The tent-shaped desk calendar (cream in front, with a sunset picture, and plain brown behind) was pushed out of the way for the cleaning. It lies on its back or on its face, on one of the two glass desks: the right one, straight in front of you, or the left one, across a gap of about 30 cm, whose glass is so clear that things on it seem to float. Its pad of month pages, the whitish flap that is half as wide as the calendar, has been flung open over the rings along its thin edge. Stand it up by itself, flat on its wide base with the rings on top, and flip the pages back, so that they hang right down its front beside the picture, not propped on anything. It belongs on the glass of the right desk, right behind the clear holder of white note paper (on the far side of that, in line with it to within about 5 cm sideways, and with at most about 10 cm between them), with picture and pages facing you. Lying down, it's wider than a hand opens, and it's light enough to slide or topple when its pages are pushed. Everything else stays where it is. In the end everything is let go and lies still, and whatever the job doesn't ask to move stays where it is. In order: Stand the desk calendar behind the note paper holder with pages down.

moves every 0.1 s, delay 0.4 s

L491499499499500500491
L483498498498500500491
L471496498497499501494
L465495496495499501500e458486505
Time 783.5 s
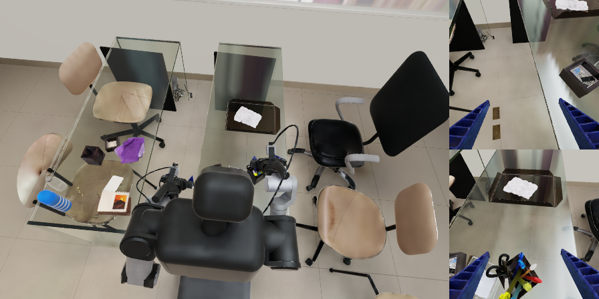C561 R556774392493559581600503507104e558768286 L450804378522557579597496476104e425761258

L469496497496499501500e461486505
L470496497497500502500
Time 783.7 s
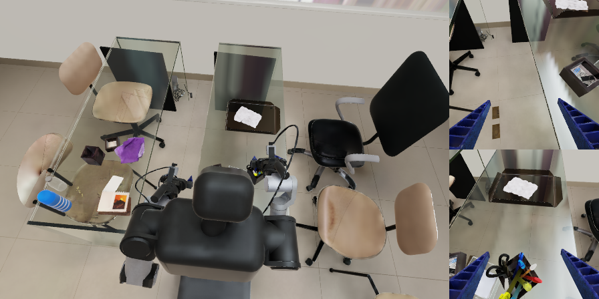C561 R556774392493559581600503507104e558768286 L447803378522558578597495476096e422761258

L467497496495500501500
L462496496495499502500
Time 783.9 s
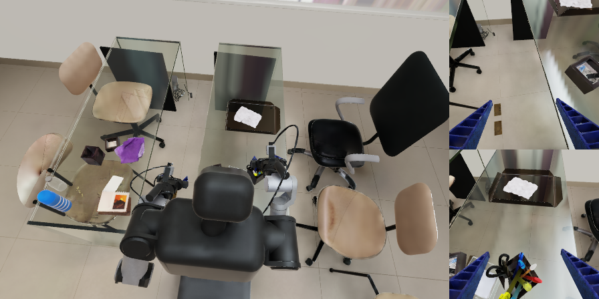C561 R556774392493559581600503507104e558768286 L442803377522560577597494477095e417759259

L462497496495499502500
L461499495494499501500
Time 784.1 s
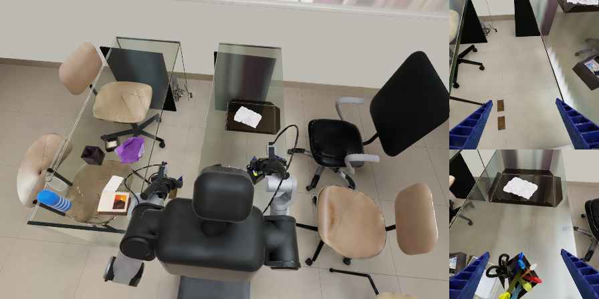C561 R556774392493559581600503507104e558768286 L436802376522562575597494477095e409756260

L461499496494499501500
L461499496493498502500
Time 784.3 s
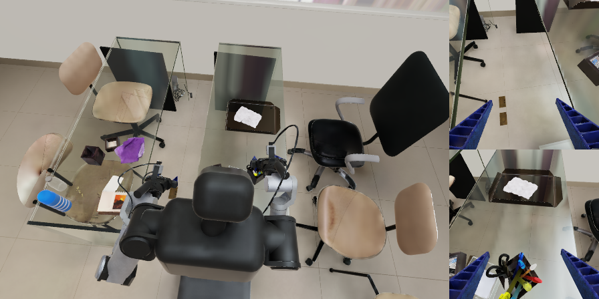C561 R556774392493559581600503507104e558768286 L430801375521565573597493477095e403753260

L461500496493498502500
L462500496493499502500
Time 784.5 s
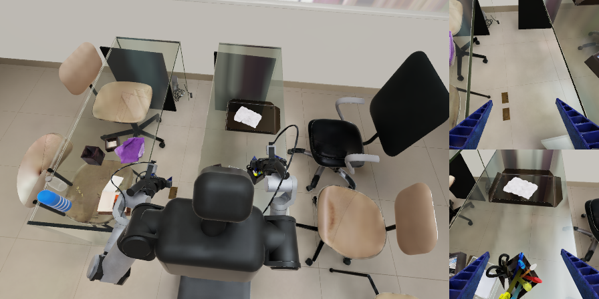C561 R556774392493559581600503507104e558768286 L422800374521568570597493478095e398749261

L461501495492499502500
L461501496492499502500
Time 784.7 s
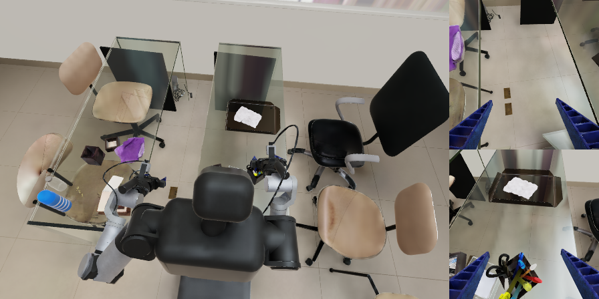C561 R556774392493559581600503507104e558768286 L413800373520572566598492479095e391743262

L461501496492498502500
L461502495491498503500
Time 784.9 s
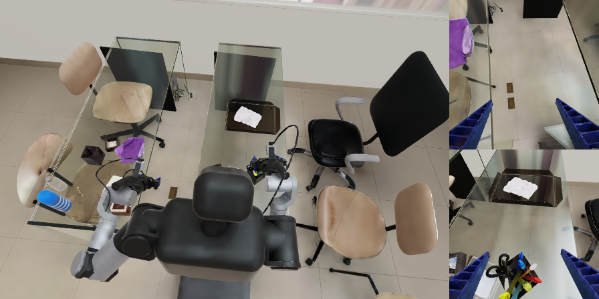C561 R556774392493559581600503507104e558768286 L408800372519574564598492480095e388740264

L462503496490499503500
L463503497490499502500
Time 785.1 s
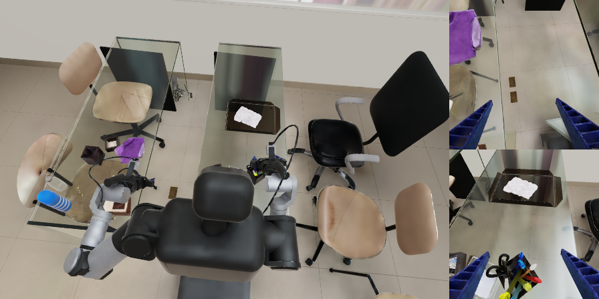C561 R556774392493559581600503507104e558768286 L401800371519578559598492480095e384736266

L462504497490498502500
L462505497489498503500
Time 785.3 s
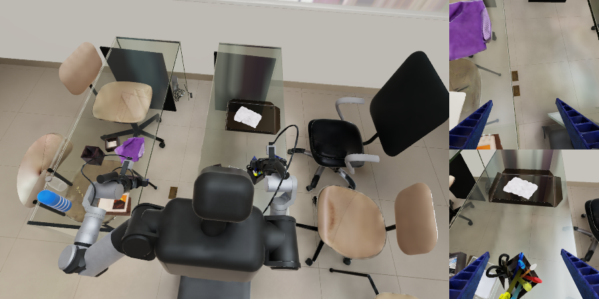C561 R556774392493559581600503507104e558768286 L391801369516583553598492482095e380732269

L465506497489498503500
L465508496488498503500
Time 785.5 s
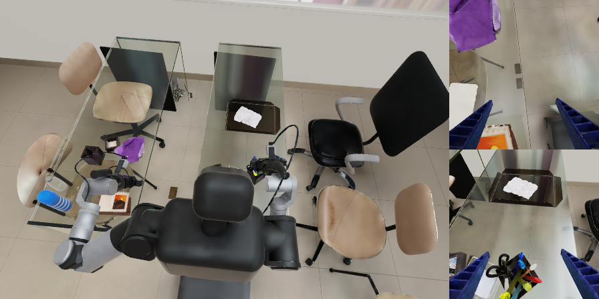C561 R556774392493559581600503507104e558768286 L386801368516586548598492483095e378730272

L465509495487498503500
L471508497489498502500
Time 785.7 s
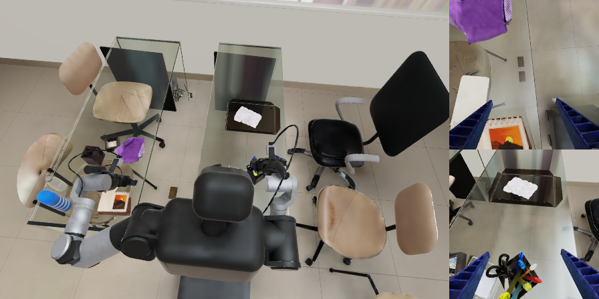C561 R556774392493559581600503507104e558768286 L376803367513591540599492485095e375727277

L477508498490498502500
L480508497490499502500
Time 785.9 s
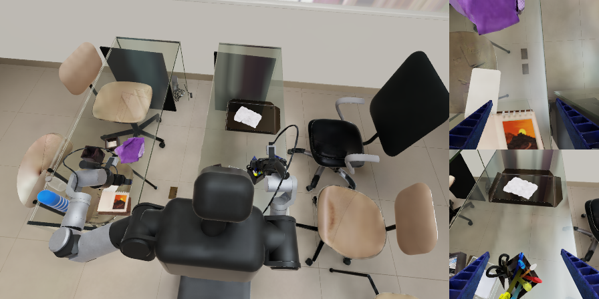C561 R556774392493559581600503507104e558768286 L371804366512593534599493486095e374725281

L483506498492499502500
L486505499494499502500
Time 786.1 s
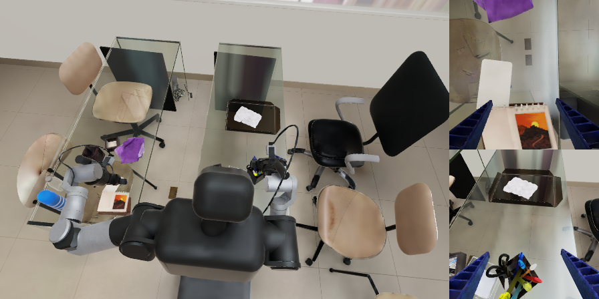C561 R556774392493559581600503507104e558768286 L363806365509597524599494488095e373723289

L490504499495499501500
L492503499496499501500
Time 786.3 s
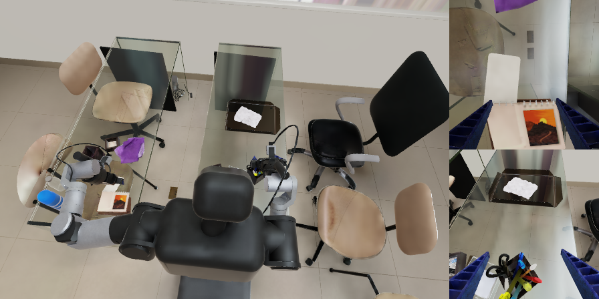C561 R556774392493559581600503507104e558768286 L360807365508598519599494489095e373723293

L492503499497500501500
L493502499497500501500
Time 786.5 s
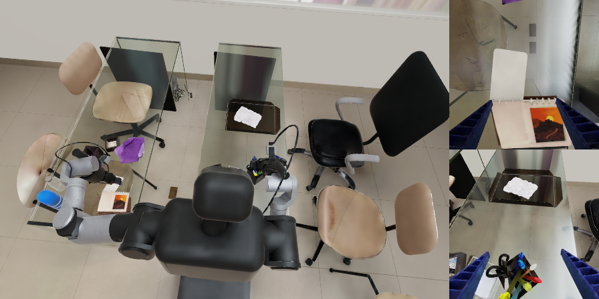C561 R556774392493559581600503507104e558768286 L357808364507599514599494490095e373723297

L494502499496499501500
L494503499496499501500
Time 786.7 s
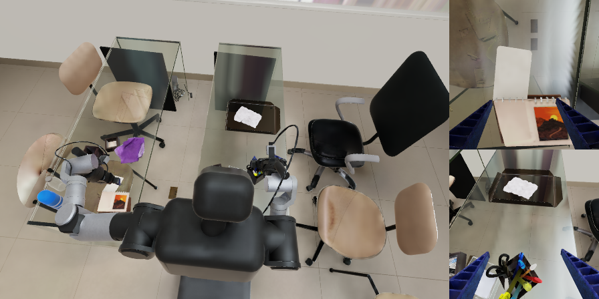C561 R556774392493559581600503507104e558768286 L355809364506599510599495491095e374723300

L494503499497500501500
L497502499
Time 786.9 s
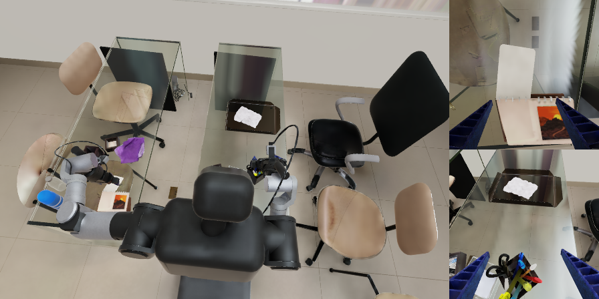C561 R556774392493559581600503507104e558768286 L353810364505600508599495491095e374724302

hold
hold
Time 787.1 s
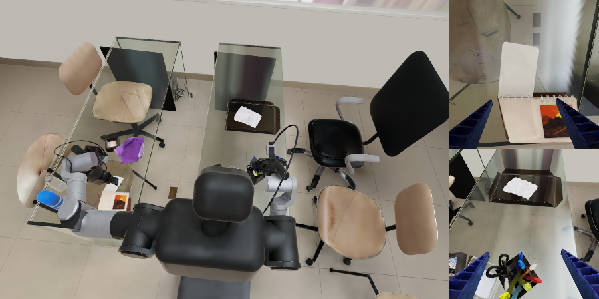C561 R556774392493559581600503507104e558768286 L352810363504600505600496491095e375724305

hold
hold
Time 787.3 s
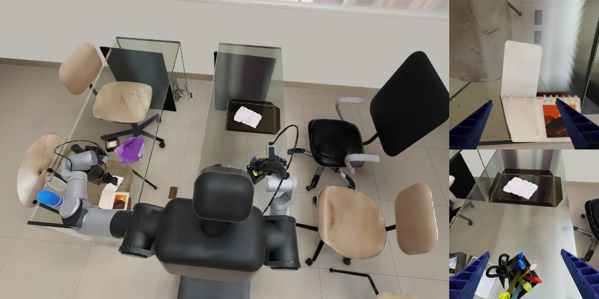C561 R556774392493559581600503507104e558768286 L351811363504600504600496491095e375724306

hold
hold
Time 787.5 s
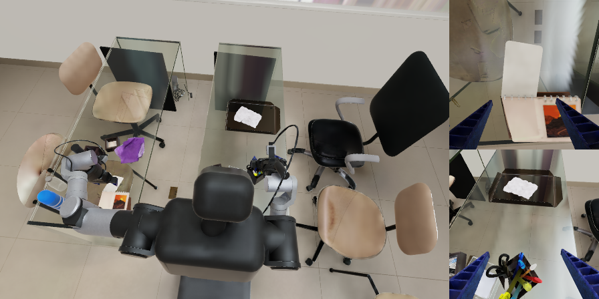C561 R556774392493559581600503507104e558768286 L351811363504600504600496491095e375724306

L499509500
L498518501
L499522501
L498519502501499500500
L498516502
L498512501
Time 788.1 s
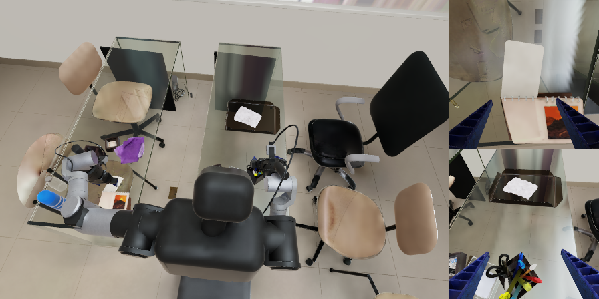C561 R556774392493559581600503507104e558768286 L351814363504600503600496491095e376726307

L499508502
L499507501
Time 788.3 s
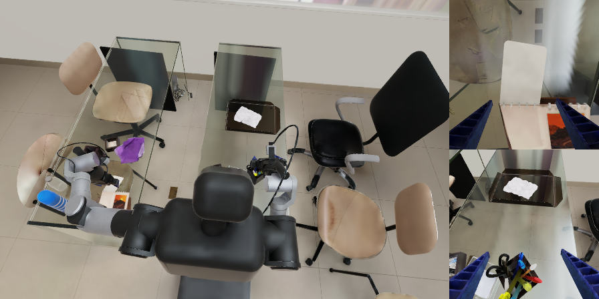C561 R556774392493559581600503507104e558768286 L350818363504600504600496491095e377728308

L499507501
L499507501
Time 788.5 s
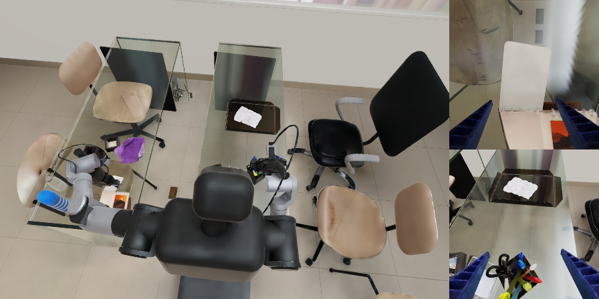C561 R556774392493559581600503507104e558768286 L350821363504600504600496491095e378729310

L499506502
L499506501501499500500
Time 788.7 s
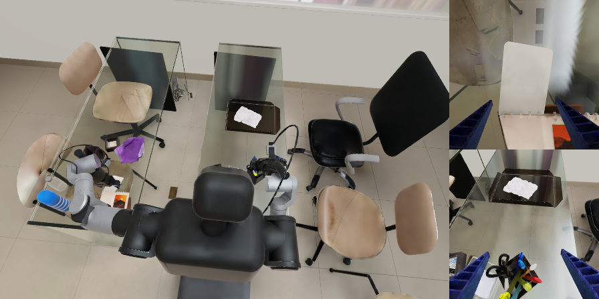C561 R556774392493559581600503507104e558768286 L350822364504600504600496492095e379730311

L499505501
L500503500501500500493
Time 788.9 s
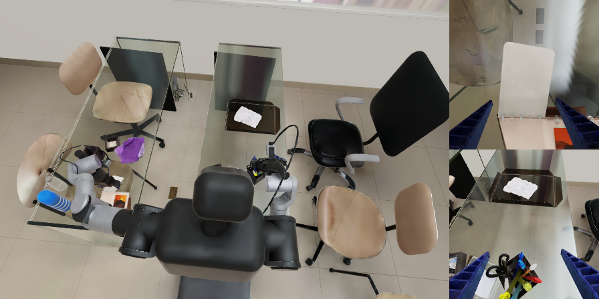C561 R556774392493559581600503507104e558768286 L350824364504600504600496492095e380731312

L500501501501500500493
L500500501500500500486
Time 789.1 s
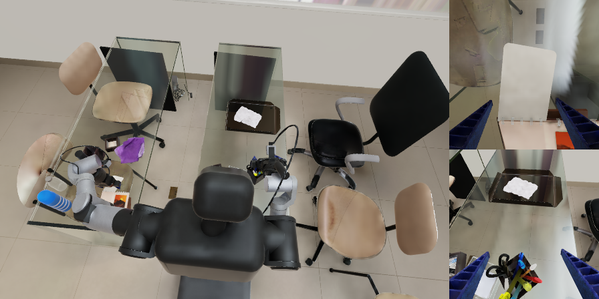C561 R556774392493559581600503507104e558768286 L350825364504600504600496492095e380731312

L500500501500500500486
L500500501500500500486
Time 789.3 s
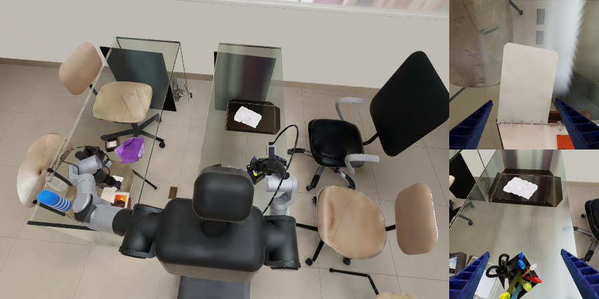C561 R556774392493559581600503507104e558768286 L350826364504600505600496492092e381732312

L500500500500500500486
L500500500500500500486
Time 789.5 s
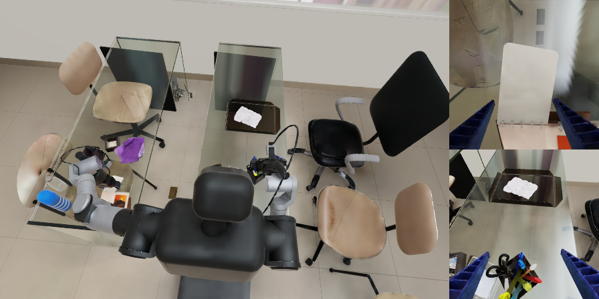C561 R556774392493559581600503507104e558768286 L349826364504600505600496492084e381732312

L500500500500500500486
L500500500500500500493
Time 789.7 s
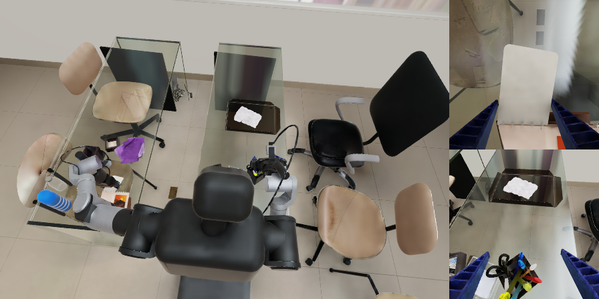C561 R556774392493559581600503507104e558768286 L350826364504600505600496492074e381732312

L500490500501500499493
L501481501503500499493
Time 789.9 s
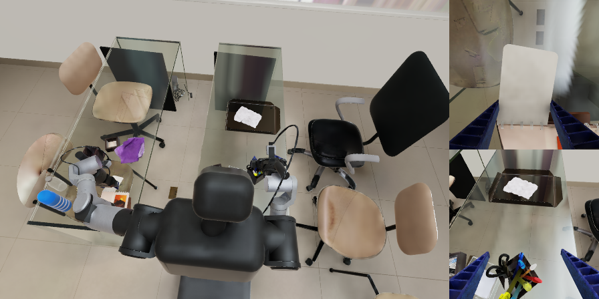C561 R556774392493559581600503507104e558768286 L350826364504600505600496492072e381732312

L502465503505500500490
L506455503505500500490
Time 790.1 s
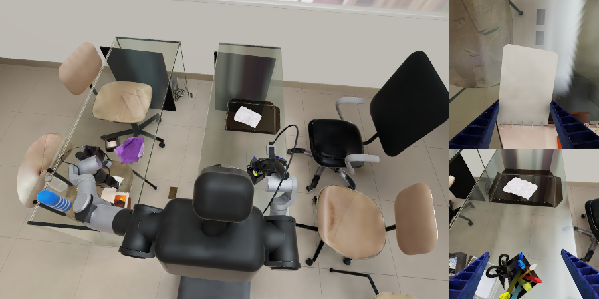C561 R556774392493559581600503507104e558768286 L350826364504600505600496492072e381732312

L511447506505501500490
L516446507504502501490
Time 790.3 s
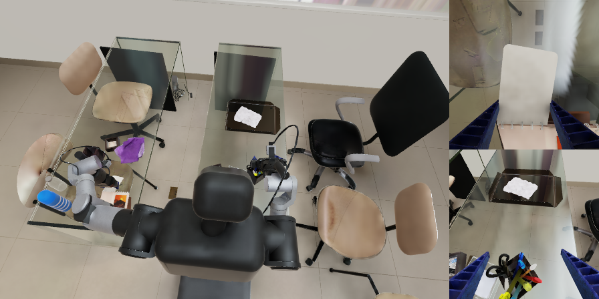C561 R556774392493559581600503507104e558768286 L350822364505600507600496492072e379730309

L519446509503503501490
L520446509502503501490
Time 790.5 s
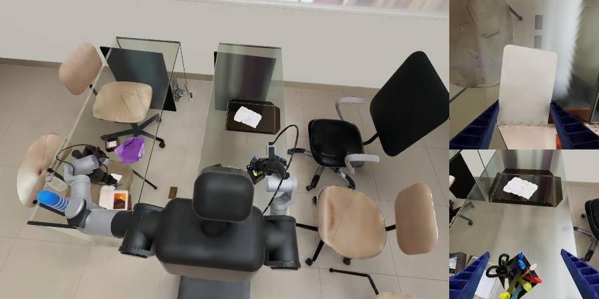C561 R556774392493559581600503507104e558768286 L351813365505599510600496493072e376726304

L523448511503503501490
L527451512504503501490
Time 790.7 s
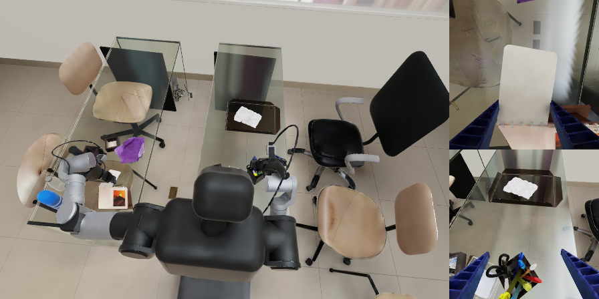C561 R556774392493559581600503507104e558768286 L354803366505599513600496493072e373721300

L535458515505503500490
L541464518507503500490
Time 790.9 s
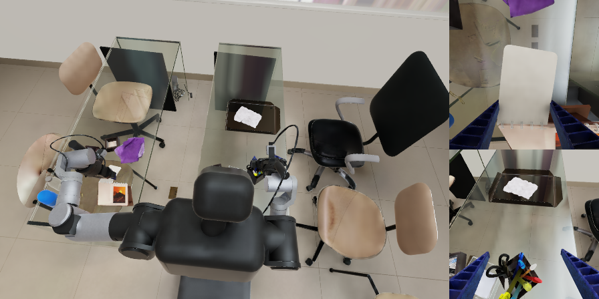C561 R556774392493559581600503507104e558768286 L358792368505599514600497491072e371715298

L540476516506503500490
L535485515506502500490
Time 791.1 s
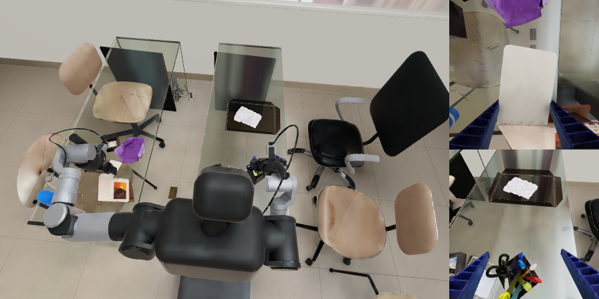C561 R556774392493559581600503507104e558768286 L364782370504599517599497490072e371712297

L533490514505502500490
L522494509504502500490
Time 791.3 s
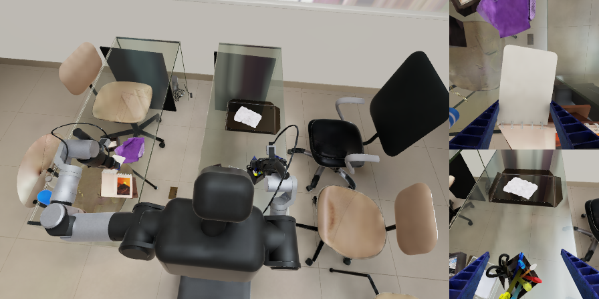C561 R556774392493559581600503507104e558768286 L372775374505598521599498488072e370710298

L523496510504502500490
L529497512505501499490
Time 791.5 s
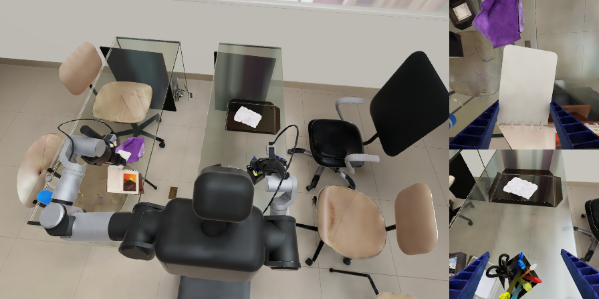C561 R556774392493559581600503507104e558768286 L379771377505597525599498487072e370709298

L535497515505502499490
L523498510503501500490
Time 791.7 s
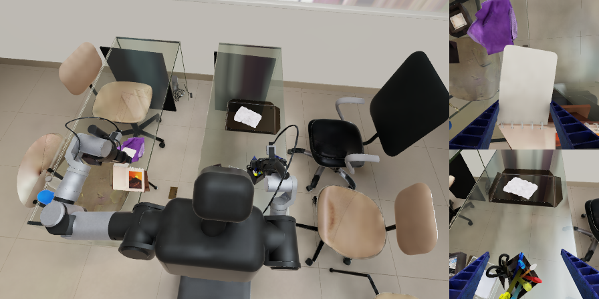C561 R556774392493559581600503507104e558768286 L383770379505596527599499486072e370709299

L523498509504502500490
L529498512505502500490
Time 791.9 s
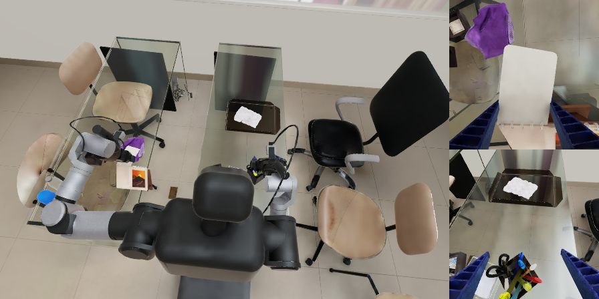C561 R556774392493559581600503507104e558768286 L389770382506595530599499486072e371710301

L536497514506502499490
L524498510504501500490
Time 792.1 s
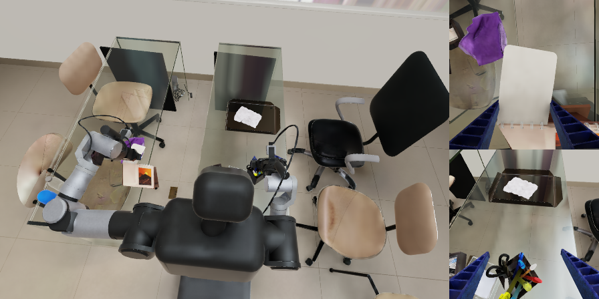C561 R556774392493559581600503507104e558768286 L395769384506594532599499485072e371710302

L524498509504502500490
L530498512505501499490
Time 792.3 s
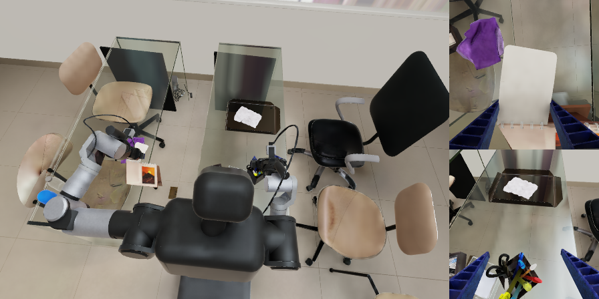C561 R556774392493559581600503507104e558768286 L400769386506593536599499485072e371710304

L536497514505502499490
L524498510503502500490
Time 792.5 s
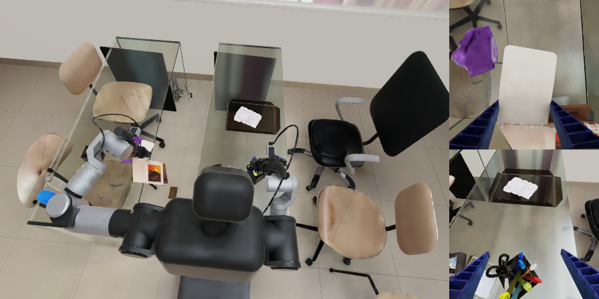C561 R556774392493559581600503507104e558768286 L405769389507592539599500484072e372711307

L524498509504502500490
L529498512505501499490
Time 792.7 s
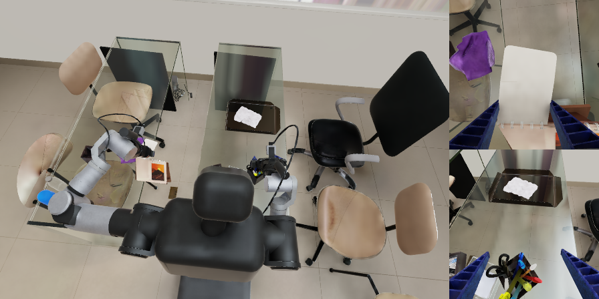C561 R556774392493559581600503507104e558768286 L411769391507591542599500484072e373712310

L536497513505502499490
L523497509503501499490
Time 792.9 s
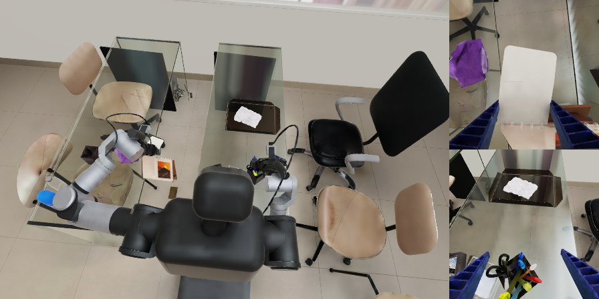C561 R556774392493559581600503507104e558768286 L415768393508590543599500483072e374713312

L524498509504502499490
L529498512505501500490
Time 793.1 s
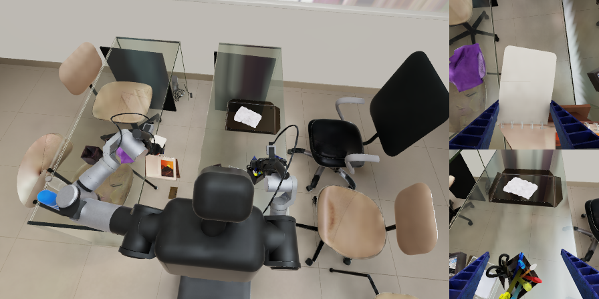C561 R556774392493559581600503507104e558768286 L420768395508588546598501483072e376715315

L537498513505502499490
L524497509503501499490
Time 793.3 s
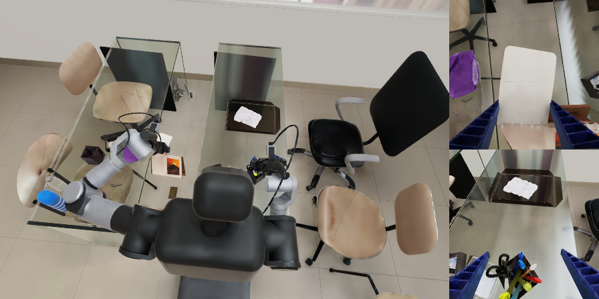C561 R556774392493559581600503507104e558768286 L427768398509587549598500481072e378718319

L523498508503501499490
L528498513505501500490
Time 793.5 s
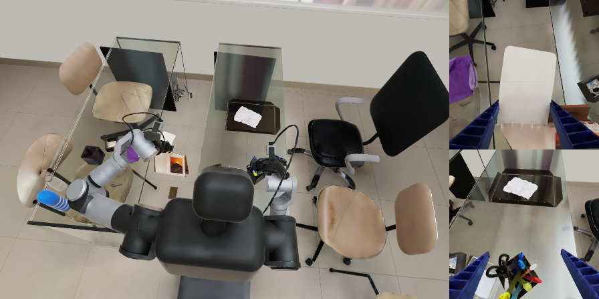C561 R556774392493559581600503507104e558768286 L432768401509585552598501481072e381720323

L535498513505502499490
L522498509503501499490
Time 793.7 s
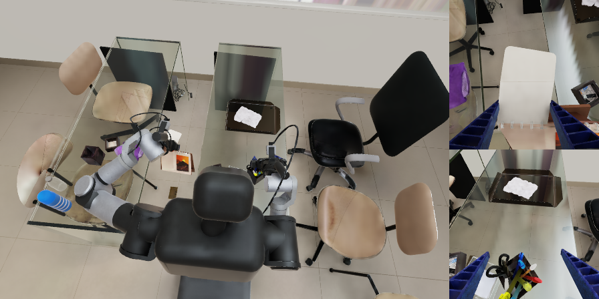C561 R556774392493559581600503507104e558768286 L438767403511584554598500480072e384723327

L522498509503501499490
L528498513505500500490
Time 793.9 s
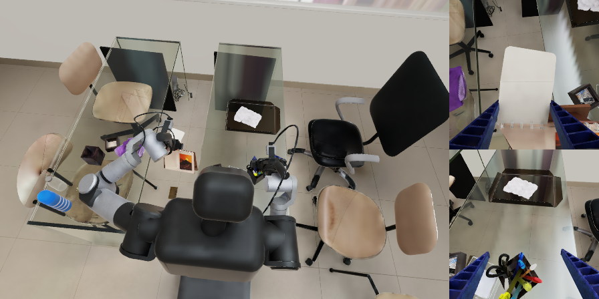C561 R556774392493559581600503507104e558768286 L444767406511582557598501479072e387725330

L536498513505501499490
L523498508503501499490
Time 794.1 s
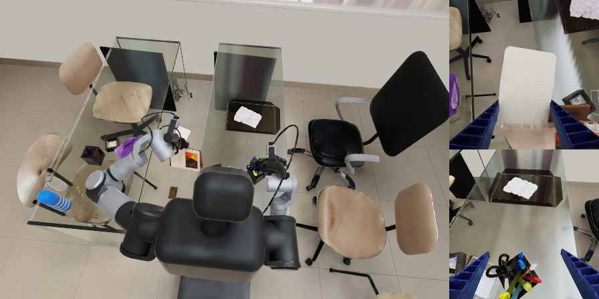C561 R556774392493559581600503507104e558768286 L449767407512580558598501478072e391727333

L521498509503501500490
L527498513505501500490
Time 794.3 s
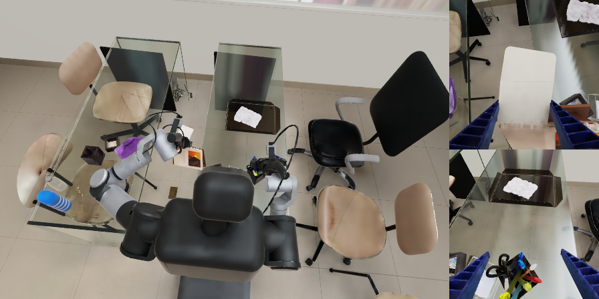C561 R556774392493559581600503507104e558768286 L453766410512579561598501479072e393728335

L535498513505501499490
L522499509503500499490
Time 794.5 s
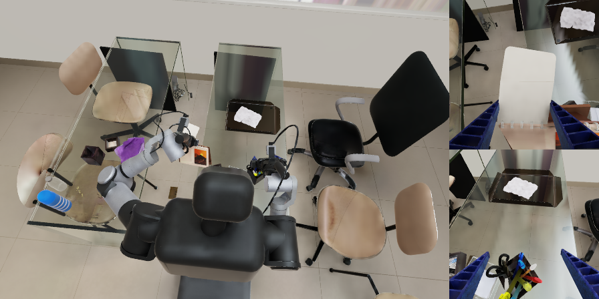C561 R556774392493559581600503507104e558768286 L460766412514576563597501477072e399730338

L523498509503501499490
L528498513505501499490e520500510
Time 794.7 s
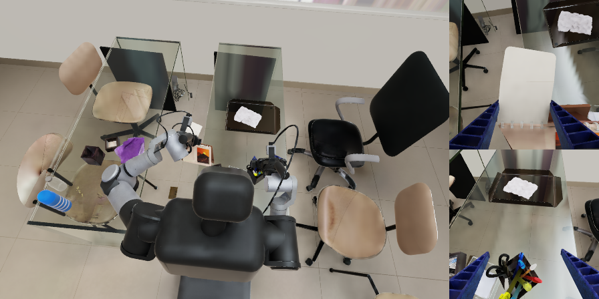C561 R556774392493559581600503507104e558768286 L464766414513575565597502477072e402731340

L536497514506502499490
L522498509503501500490
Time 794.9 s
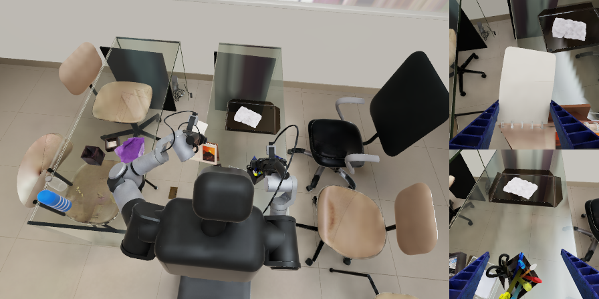C561 R556774392493559581600503507104e558768286 L471766417514573567597502477072e407733343

L523498509503501499490
L528498513505500499490
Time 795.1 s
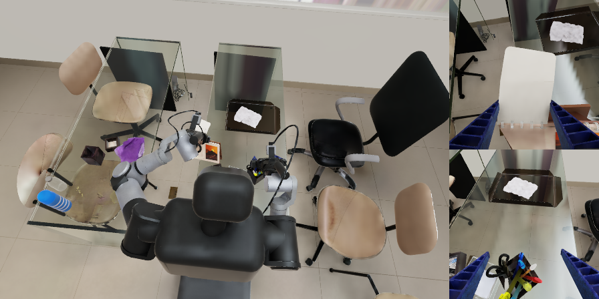C561 R556774392493559581600503507104e558768286 L474765419515571569597502477072e410733344

L535498513505501499490
L522499509503501499490
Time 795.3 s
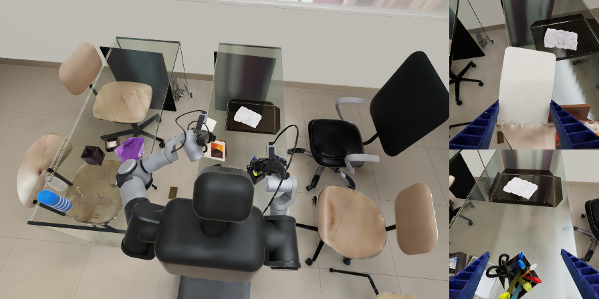C561 R556774392493559581600503507104e558768286 L481765421516568571597503475072e414733346

L521498510503501499490
L527498513505501499490
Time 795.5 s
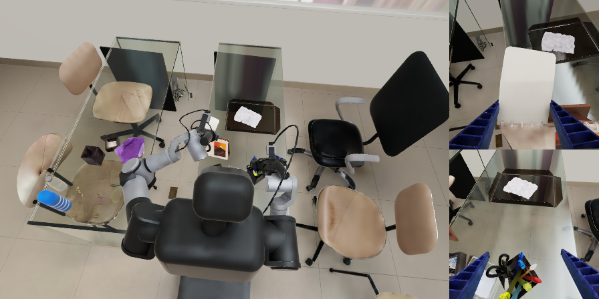C561 R556774392493559581600503507104e558768286 L487765424517566574597503475072e420734348

L536497514506501499490
L522499509503500499490
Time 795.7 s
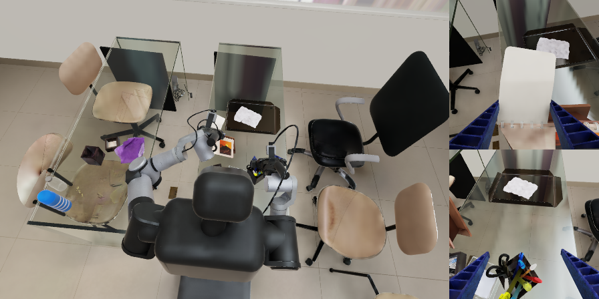C561 R556774392493559581600503507104e558768286 L493765426518564575597503474072e424734349

L522499509503501499490
L527500513505501499490
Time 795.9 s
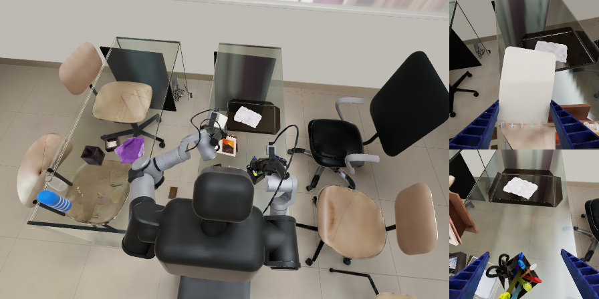C561 R556774392493559581600503507104e558768286 L496764428519562576597503474072e427734349

L535501513506502499490e531502498
L520501509503500500490e520502498
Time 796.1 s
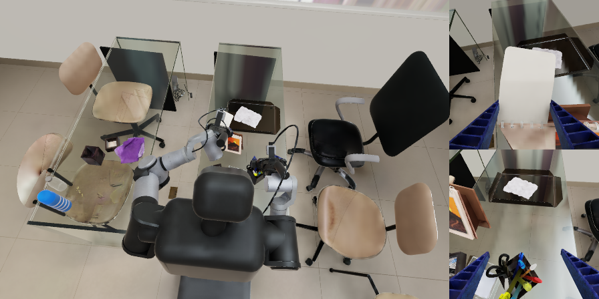C561 R556774392493559581600503507104e558768286 L504764431520559578596503473072e433734350

L519508509504500499490
L524512513507501498490
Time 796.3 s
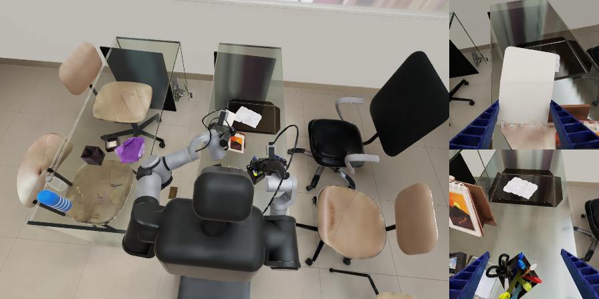C561 R556774392493559581600503507104e558768286 L509764433521556580596503472072e437734351

L530520510506502498490
L515511507503500499490
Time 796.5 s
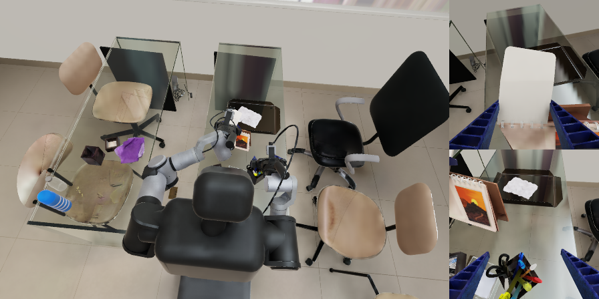C561 R556774392493559581600503507104e558768286 L514764435522554581596504472072e441735350

L504518502503500500490
L500528502505500499490e500509494
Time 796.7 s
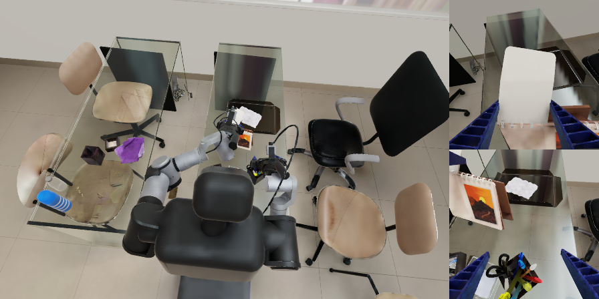C561 R556774392493559581600503507104e558768286 L520767438523549584596504471072e447736349

L500541498505500499490e502512491
L499525500503500500490
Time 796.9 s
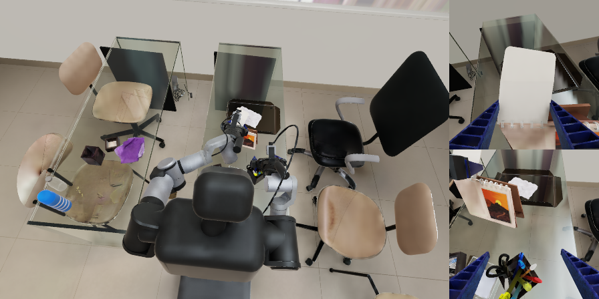C561 R556774392493559581600503507104e558768286 L524770439524547585596504471072e450737348

L500526499
L500529501501500499490
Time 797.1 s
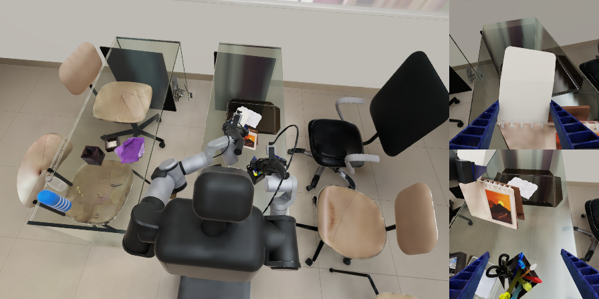C561 R556774392493559581600503507104e558768286 L524775440525543587596503471072e451738347

L498527499
L497520500
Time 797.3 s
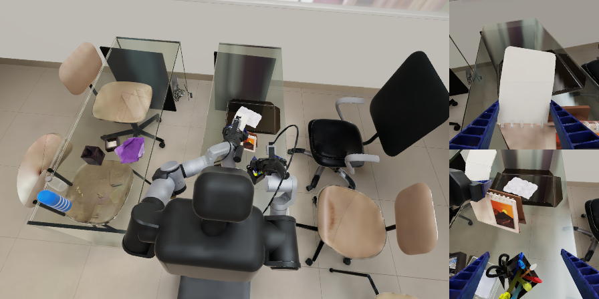C561 R556774392493559581600503507104e558768286 L524781439524541588596504471072e451740346

L500516501
L498514495503500500490e500502498
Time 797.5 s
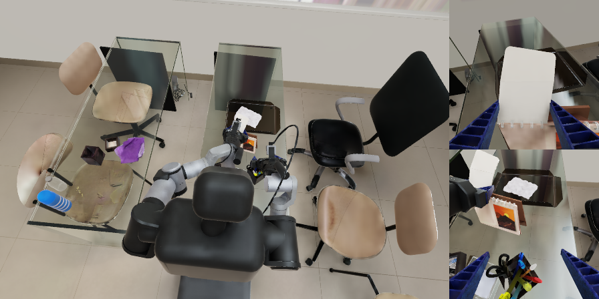C561 R556774392493559581600503507104e558768286 L525786440525539588596503471072e452742344

L495508491506500499490e493505498
L495502486510501498490
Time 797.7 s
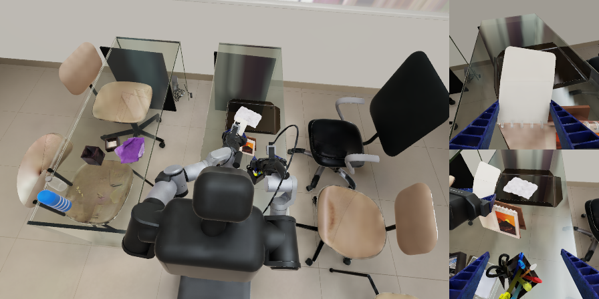C561 R556774392493559581600503507104e558768286 L524790440525539588596503471072e454743343

L494501482512501497490
L495504487507500498490
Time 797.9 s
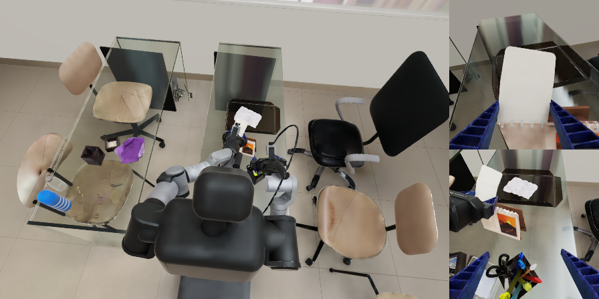C561 R556774392493559581600503507104e558768286 L524793439525538589596503472072e454744342

L496504489505500499490
L495503489505500498490
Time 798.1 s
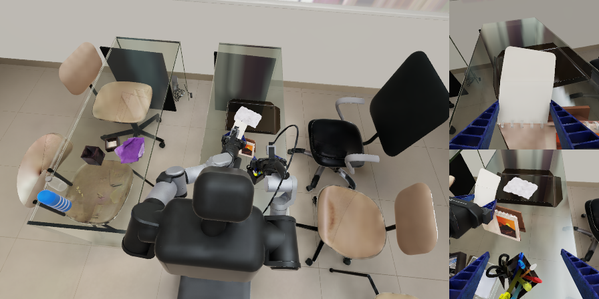C561 R556774392493559581600503507104e558768286 L523793437526531592596504472072e452746341

L496504488505500498490
L496504491504500499490
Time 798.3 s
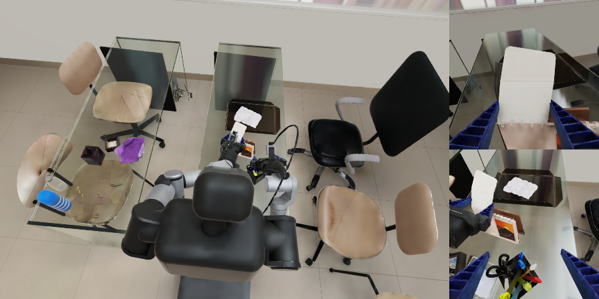C561 R556774392493559581600503507104e558768286 L522793434527525593596504471072e451748339

L497504493503500500490e499500500
L497503494503500499490e499499502
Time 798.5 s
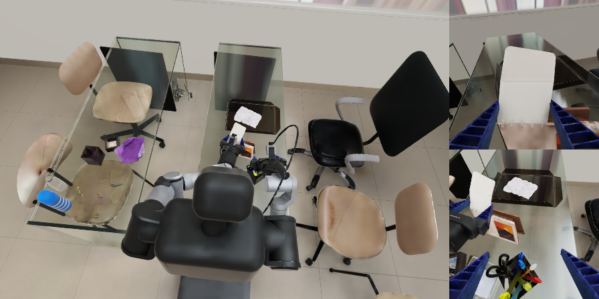C561 R556774392493559581600503507104e558768286 L521793431527520594596504472072e449750337

L497502495503500500490
L496501495504500500490
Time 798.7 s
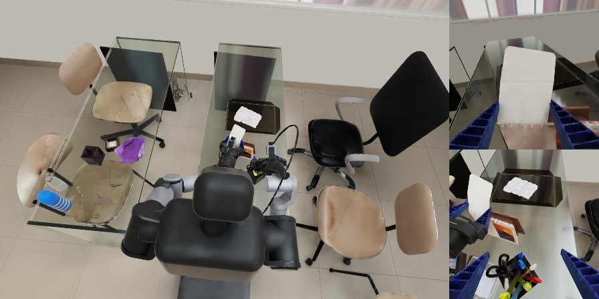C561 R556774392493559581600503507104e558768286 L521793429527516595596504472072e449751336

L496502494504500499490
L498503496
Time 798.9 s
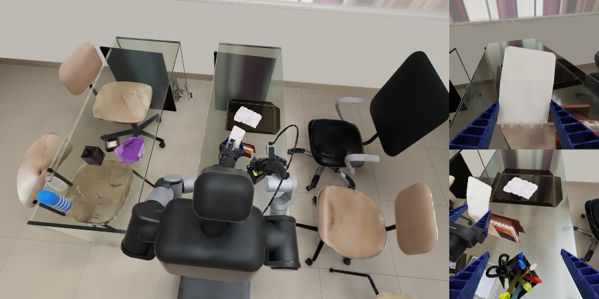C561 R556774392493559581600503507104e558768286 L521794428528514595596503472072e449752336

hold
hold
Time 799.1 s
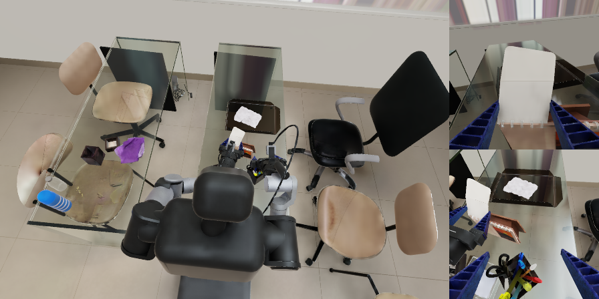C561 R556774392493559581600503507104e558768286 L520794427528512595596504472072e449752336

hold
hold
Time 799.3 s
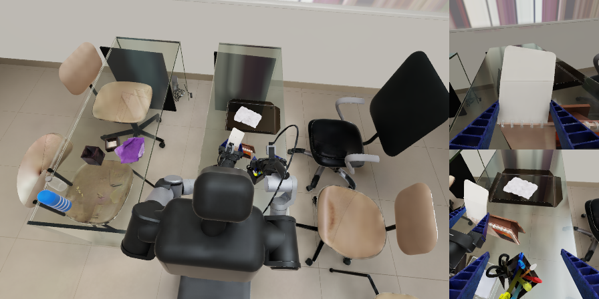C561 R556774392493559581600503507104e558768286 L520794426528510596596504472072e448753335

hold
hold
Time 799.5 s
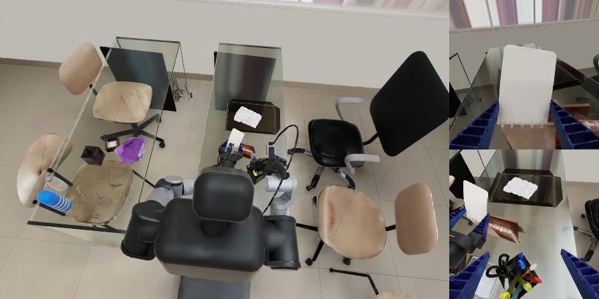C561 R556774392493559581600503507104e558768286 L520795426528510596596504472072e449753335

hold
L499500500500500500533
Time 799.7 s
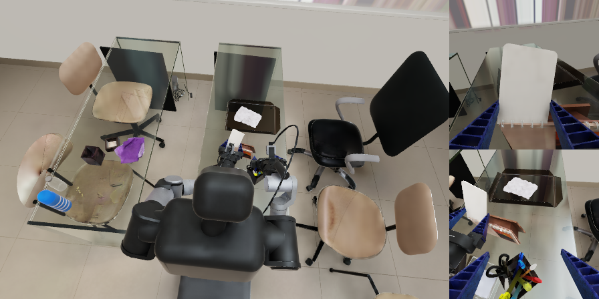C561 R556774392493559581600503507104e558768286 L520795426528510596596504472072e449753335

L499500500500500500533
L500499501497502501524
L502497501495505501506
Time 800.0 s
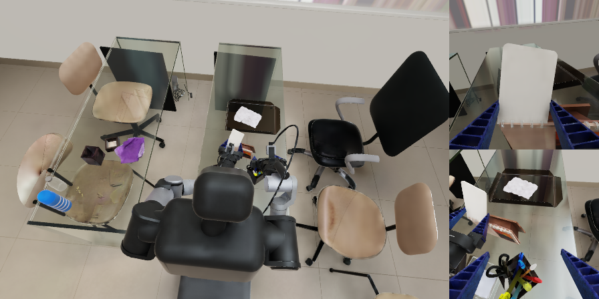C561 R556774392493559581600503507104e558768286 L520795426528510596596504472072e449753335

L504492503493509501500
L506491503491512502500
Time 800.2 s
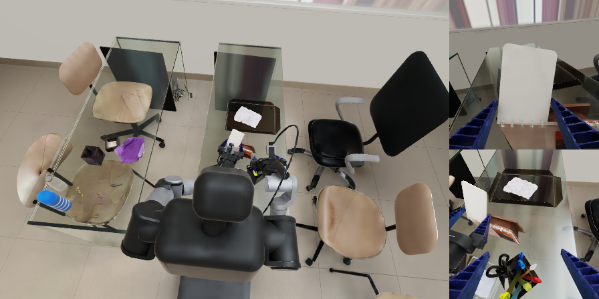C561 R556774392493559581600503507104e558768286 L519795426528510596596504472098e448753335

L507488504490513503500
L508488503489514503500
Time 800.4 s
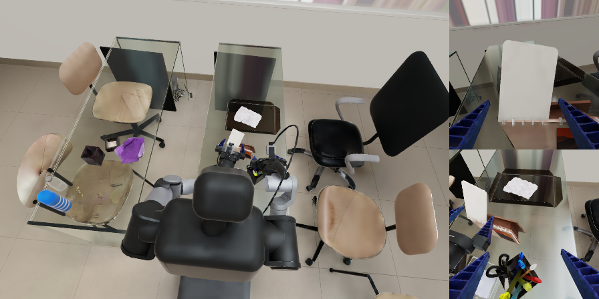C561 R556774392493559581600503507104e558768286 L519795426529513595595505470103e446752336

L508486504490515504500
L507487504490515505500
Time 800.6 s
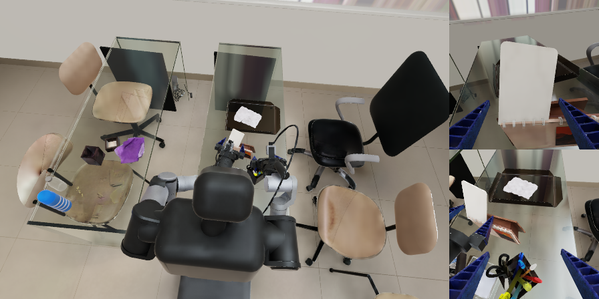C561 R556774392493559581600503507104e558768286 L520795427537522590592504461103e439749340

L507488503491515506500
L506487504492515506500
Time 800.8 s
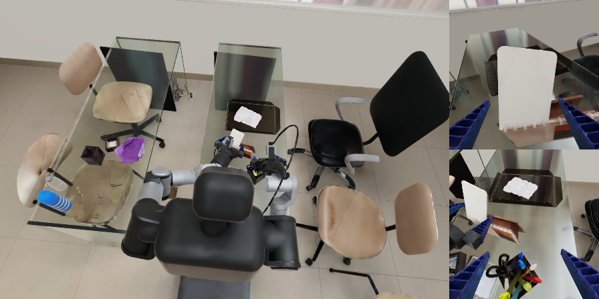C561 R556774392493559581600503507104e558768286 L521794427543528586589503454103e435745343

L504489503494516506500
L503490502496517506500
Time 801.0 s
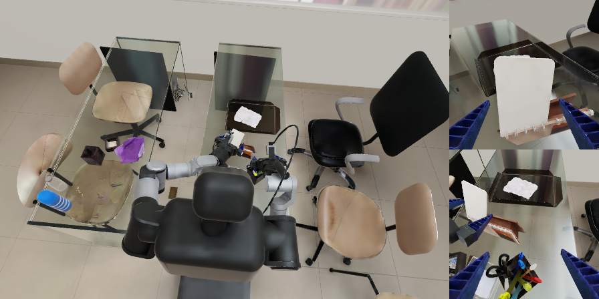C561 R556774392493559581600503507104e558768286 L522792428552539576582501443103e431736349

L502493499497518505500
L500492499499519504500
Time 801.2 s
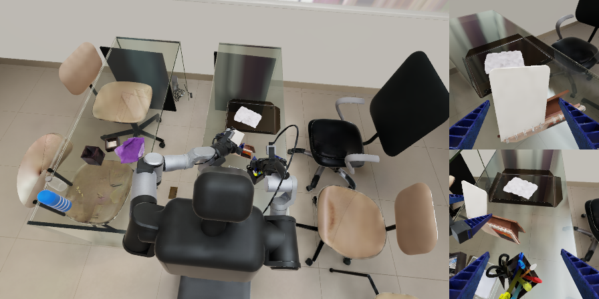C561 R556774392493559581600503507104e558768286 L524791428559547566575499434103e430727353

L498494499500518504500
L500495498500518504500
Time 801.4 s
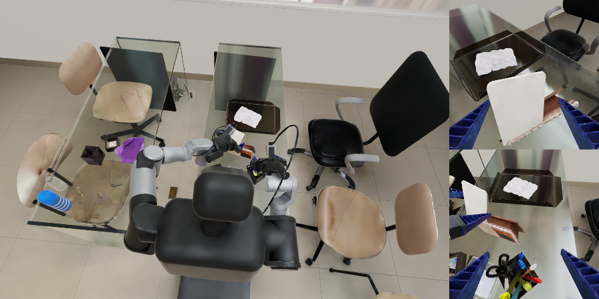C561 R556774392493559581600503507104e558768286 L525789427565552556566499425103e432718356

L499496495500514503500
L496496493500510503500
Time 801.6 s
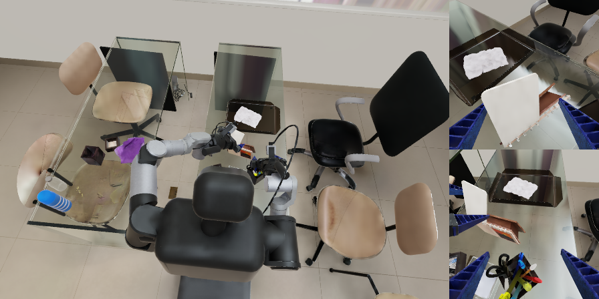C561 R556774392493559581600503507104e558768286 L525788427571554546555499417103e434711358

L495497485499505501500
L493496481
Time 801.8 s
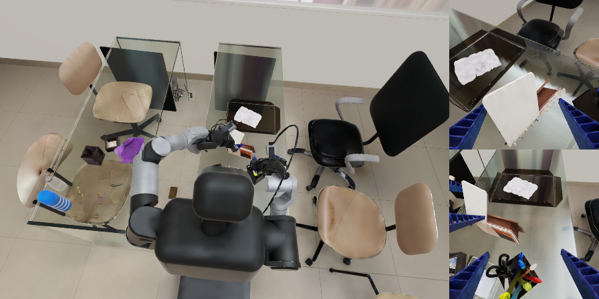C561 R556774392493559581600503507104e558768286 L526787425575556535543499410103e438708359

L494497475
L495497473
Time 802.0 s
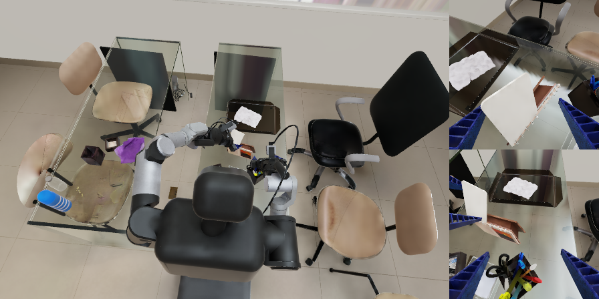C561 R556774392493559581600503507104e558768286 L525787424576558530537500407103e439706359

L494497474
L494497475
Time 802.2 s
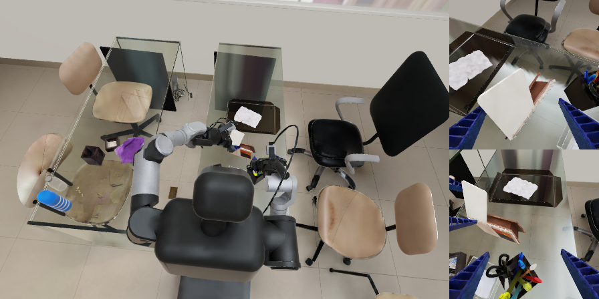C561 R556774392493559581600503507104e558768286 L523786421576558530536501407103e435704359

L494495476
L493494477
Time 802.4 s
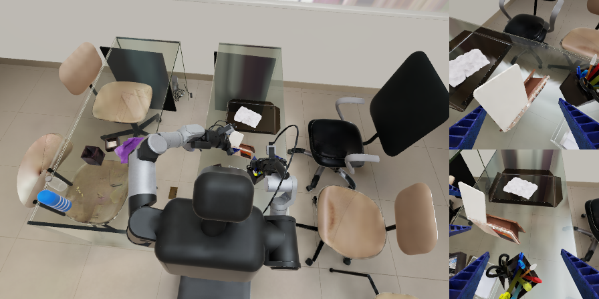C561 R556774392493559581600503507104e558768286 L522785417576558530536500407103e432703359

L489481485
L486469492
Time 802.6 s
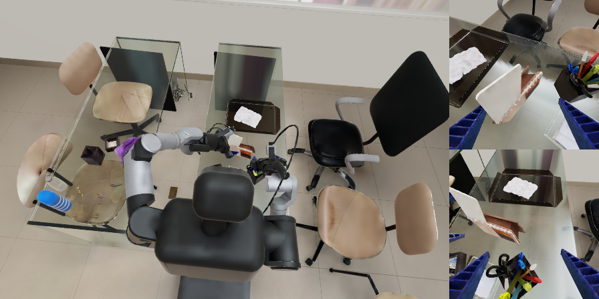C561 R556774392493559581600503507104e558768286 L520785412576558530536500407103e426702358

L486463499
L487468498
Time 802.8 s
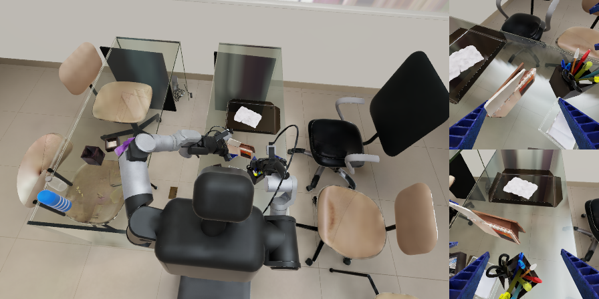C561 R556774392493559581600503507104e558768286 L518784408576558529536500407103e423701357

L492482498
L498494498
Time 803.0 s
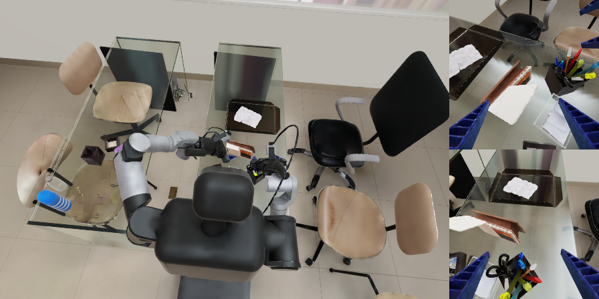C561 R556774392493559581600503507104e558768286 L515778406576558529536500407103e418695356

L501500497
hold
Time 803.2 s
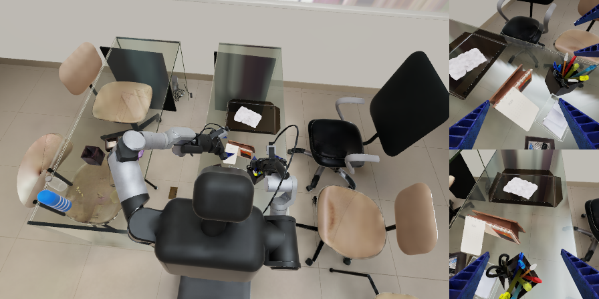C561 R556774392493559581600503507104e558768286 L513773406576558529536500407103e416691355

hold
hold
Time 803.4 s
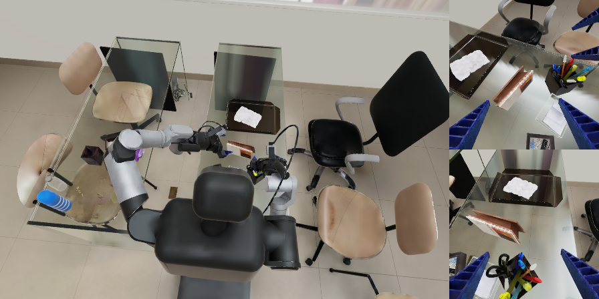C561 R556774392493559581600503507104e558768286 L511770406576558529536500407103e415688354

hold
hold
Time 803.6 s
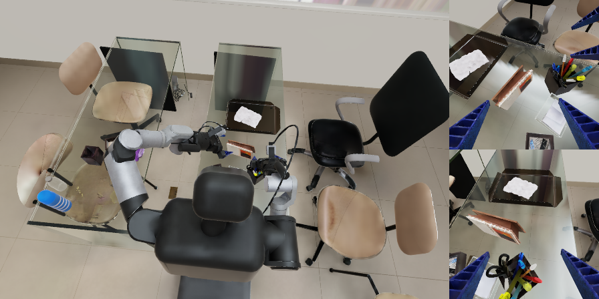C561 R556774392493559581600503507104e558768286 L511770406576558529536500407103e415688354

hold
hold
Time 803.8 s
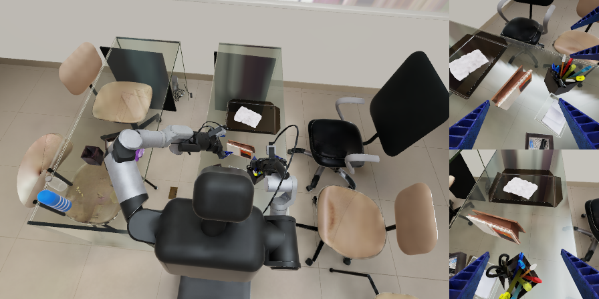C561 R556774392493559581600503507104e558768286 L511770406576558529536500407103e415688354

hold
hold
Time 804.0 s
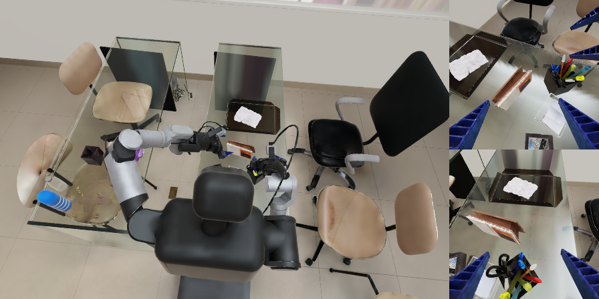C561 R556774392493559581600503507104e558768286 L511770405576558529536500407103e415688354

hold
hold
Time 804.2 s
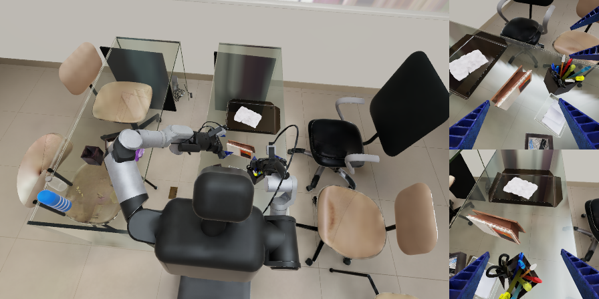C561 R556774392493559581600503507104e558768286 L511770405577558529536500407103e415688354

hold
hold
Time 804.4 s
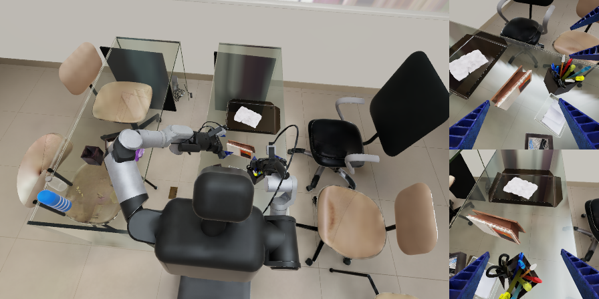C561 R556774392493559581600503507104e558768286 L511770405577558529536500407103e415687354

hold
hold
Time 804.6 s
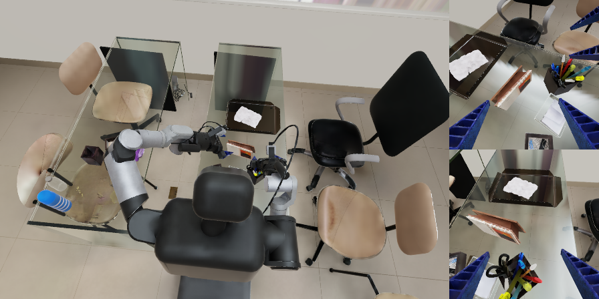C561 R556774392493559581600503507104e558768286 L512770405577558529536500407103e415687354

done
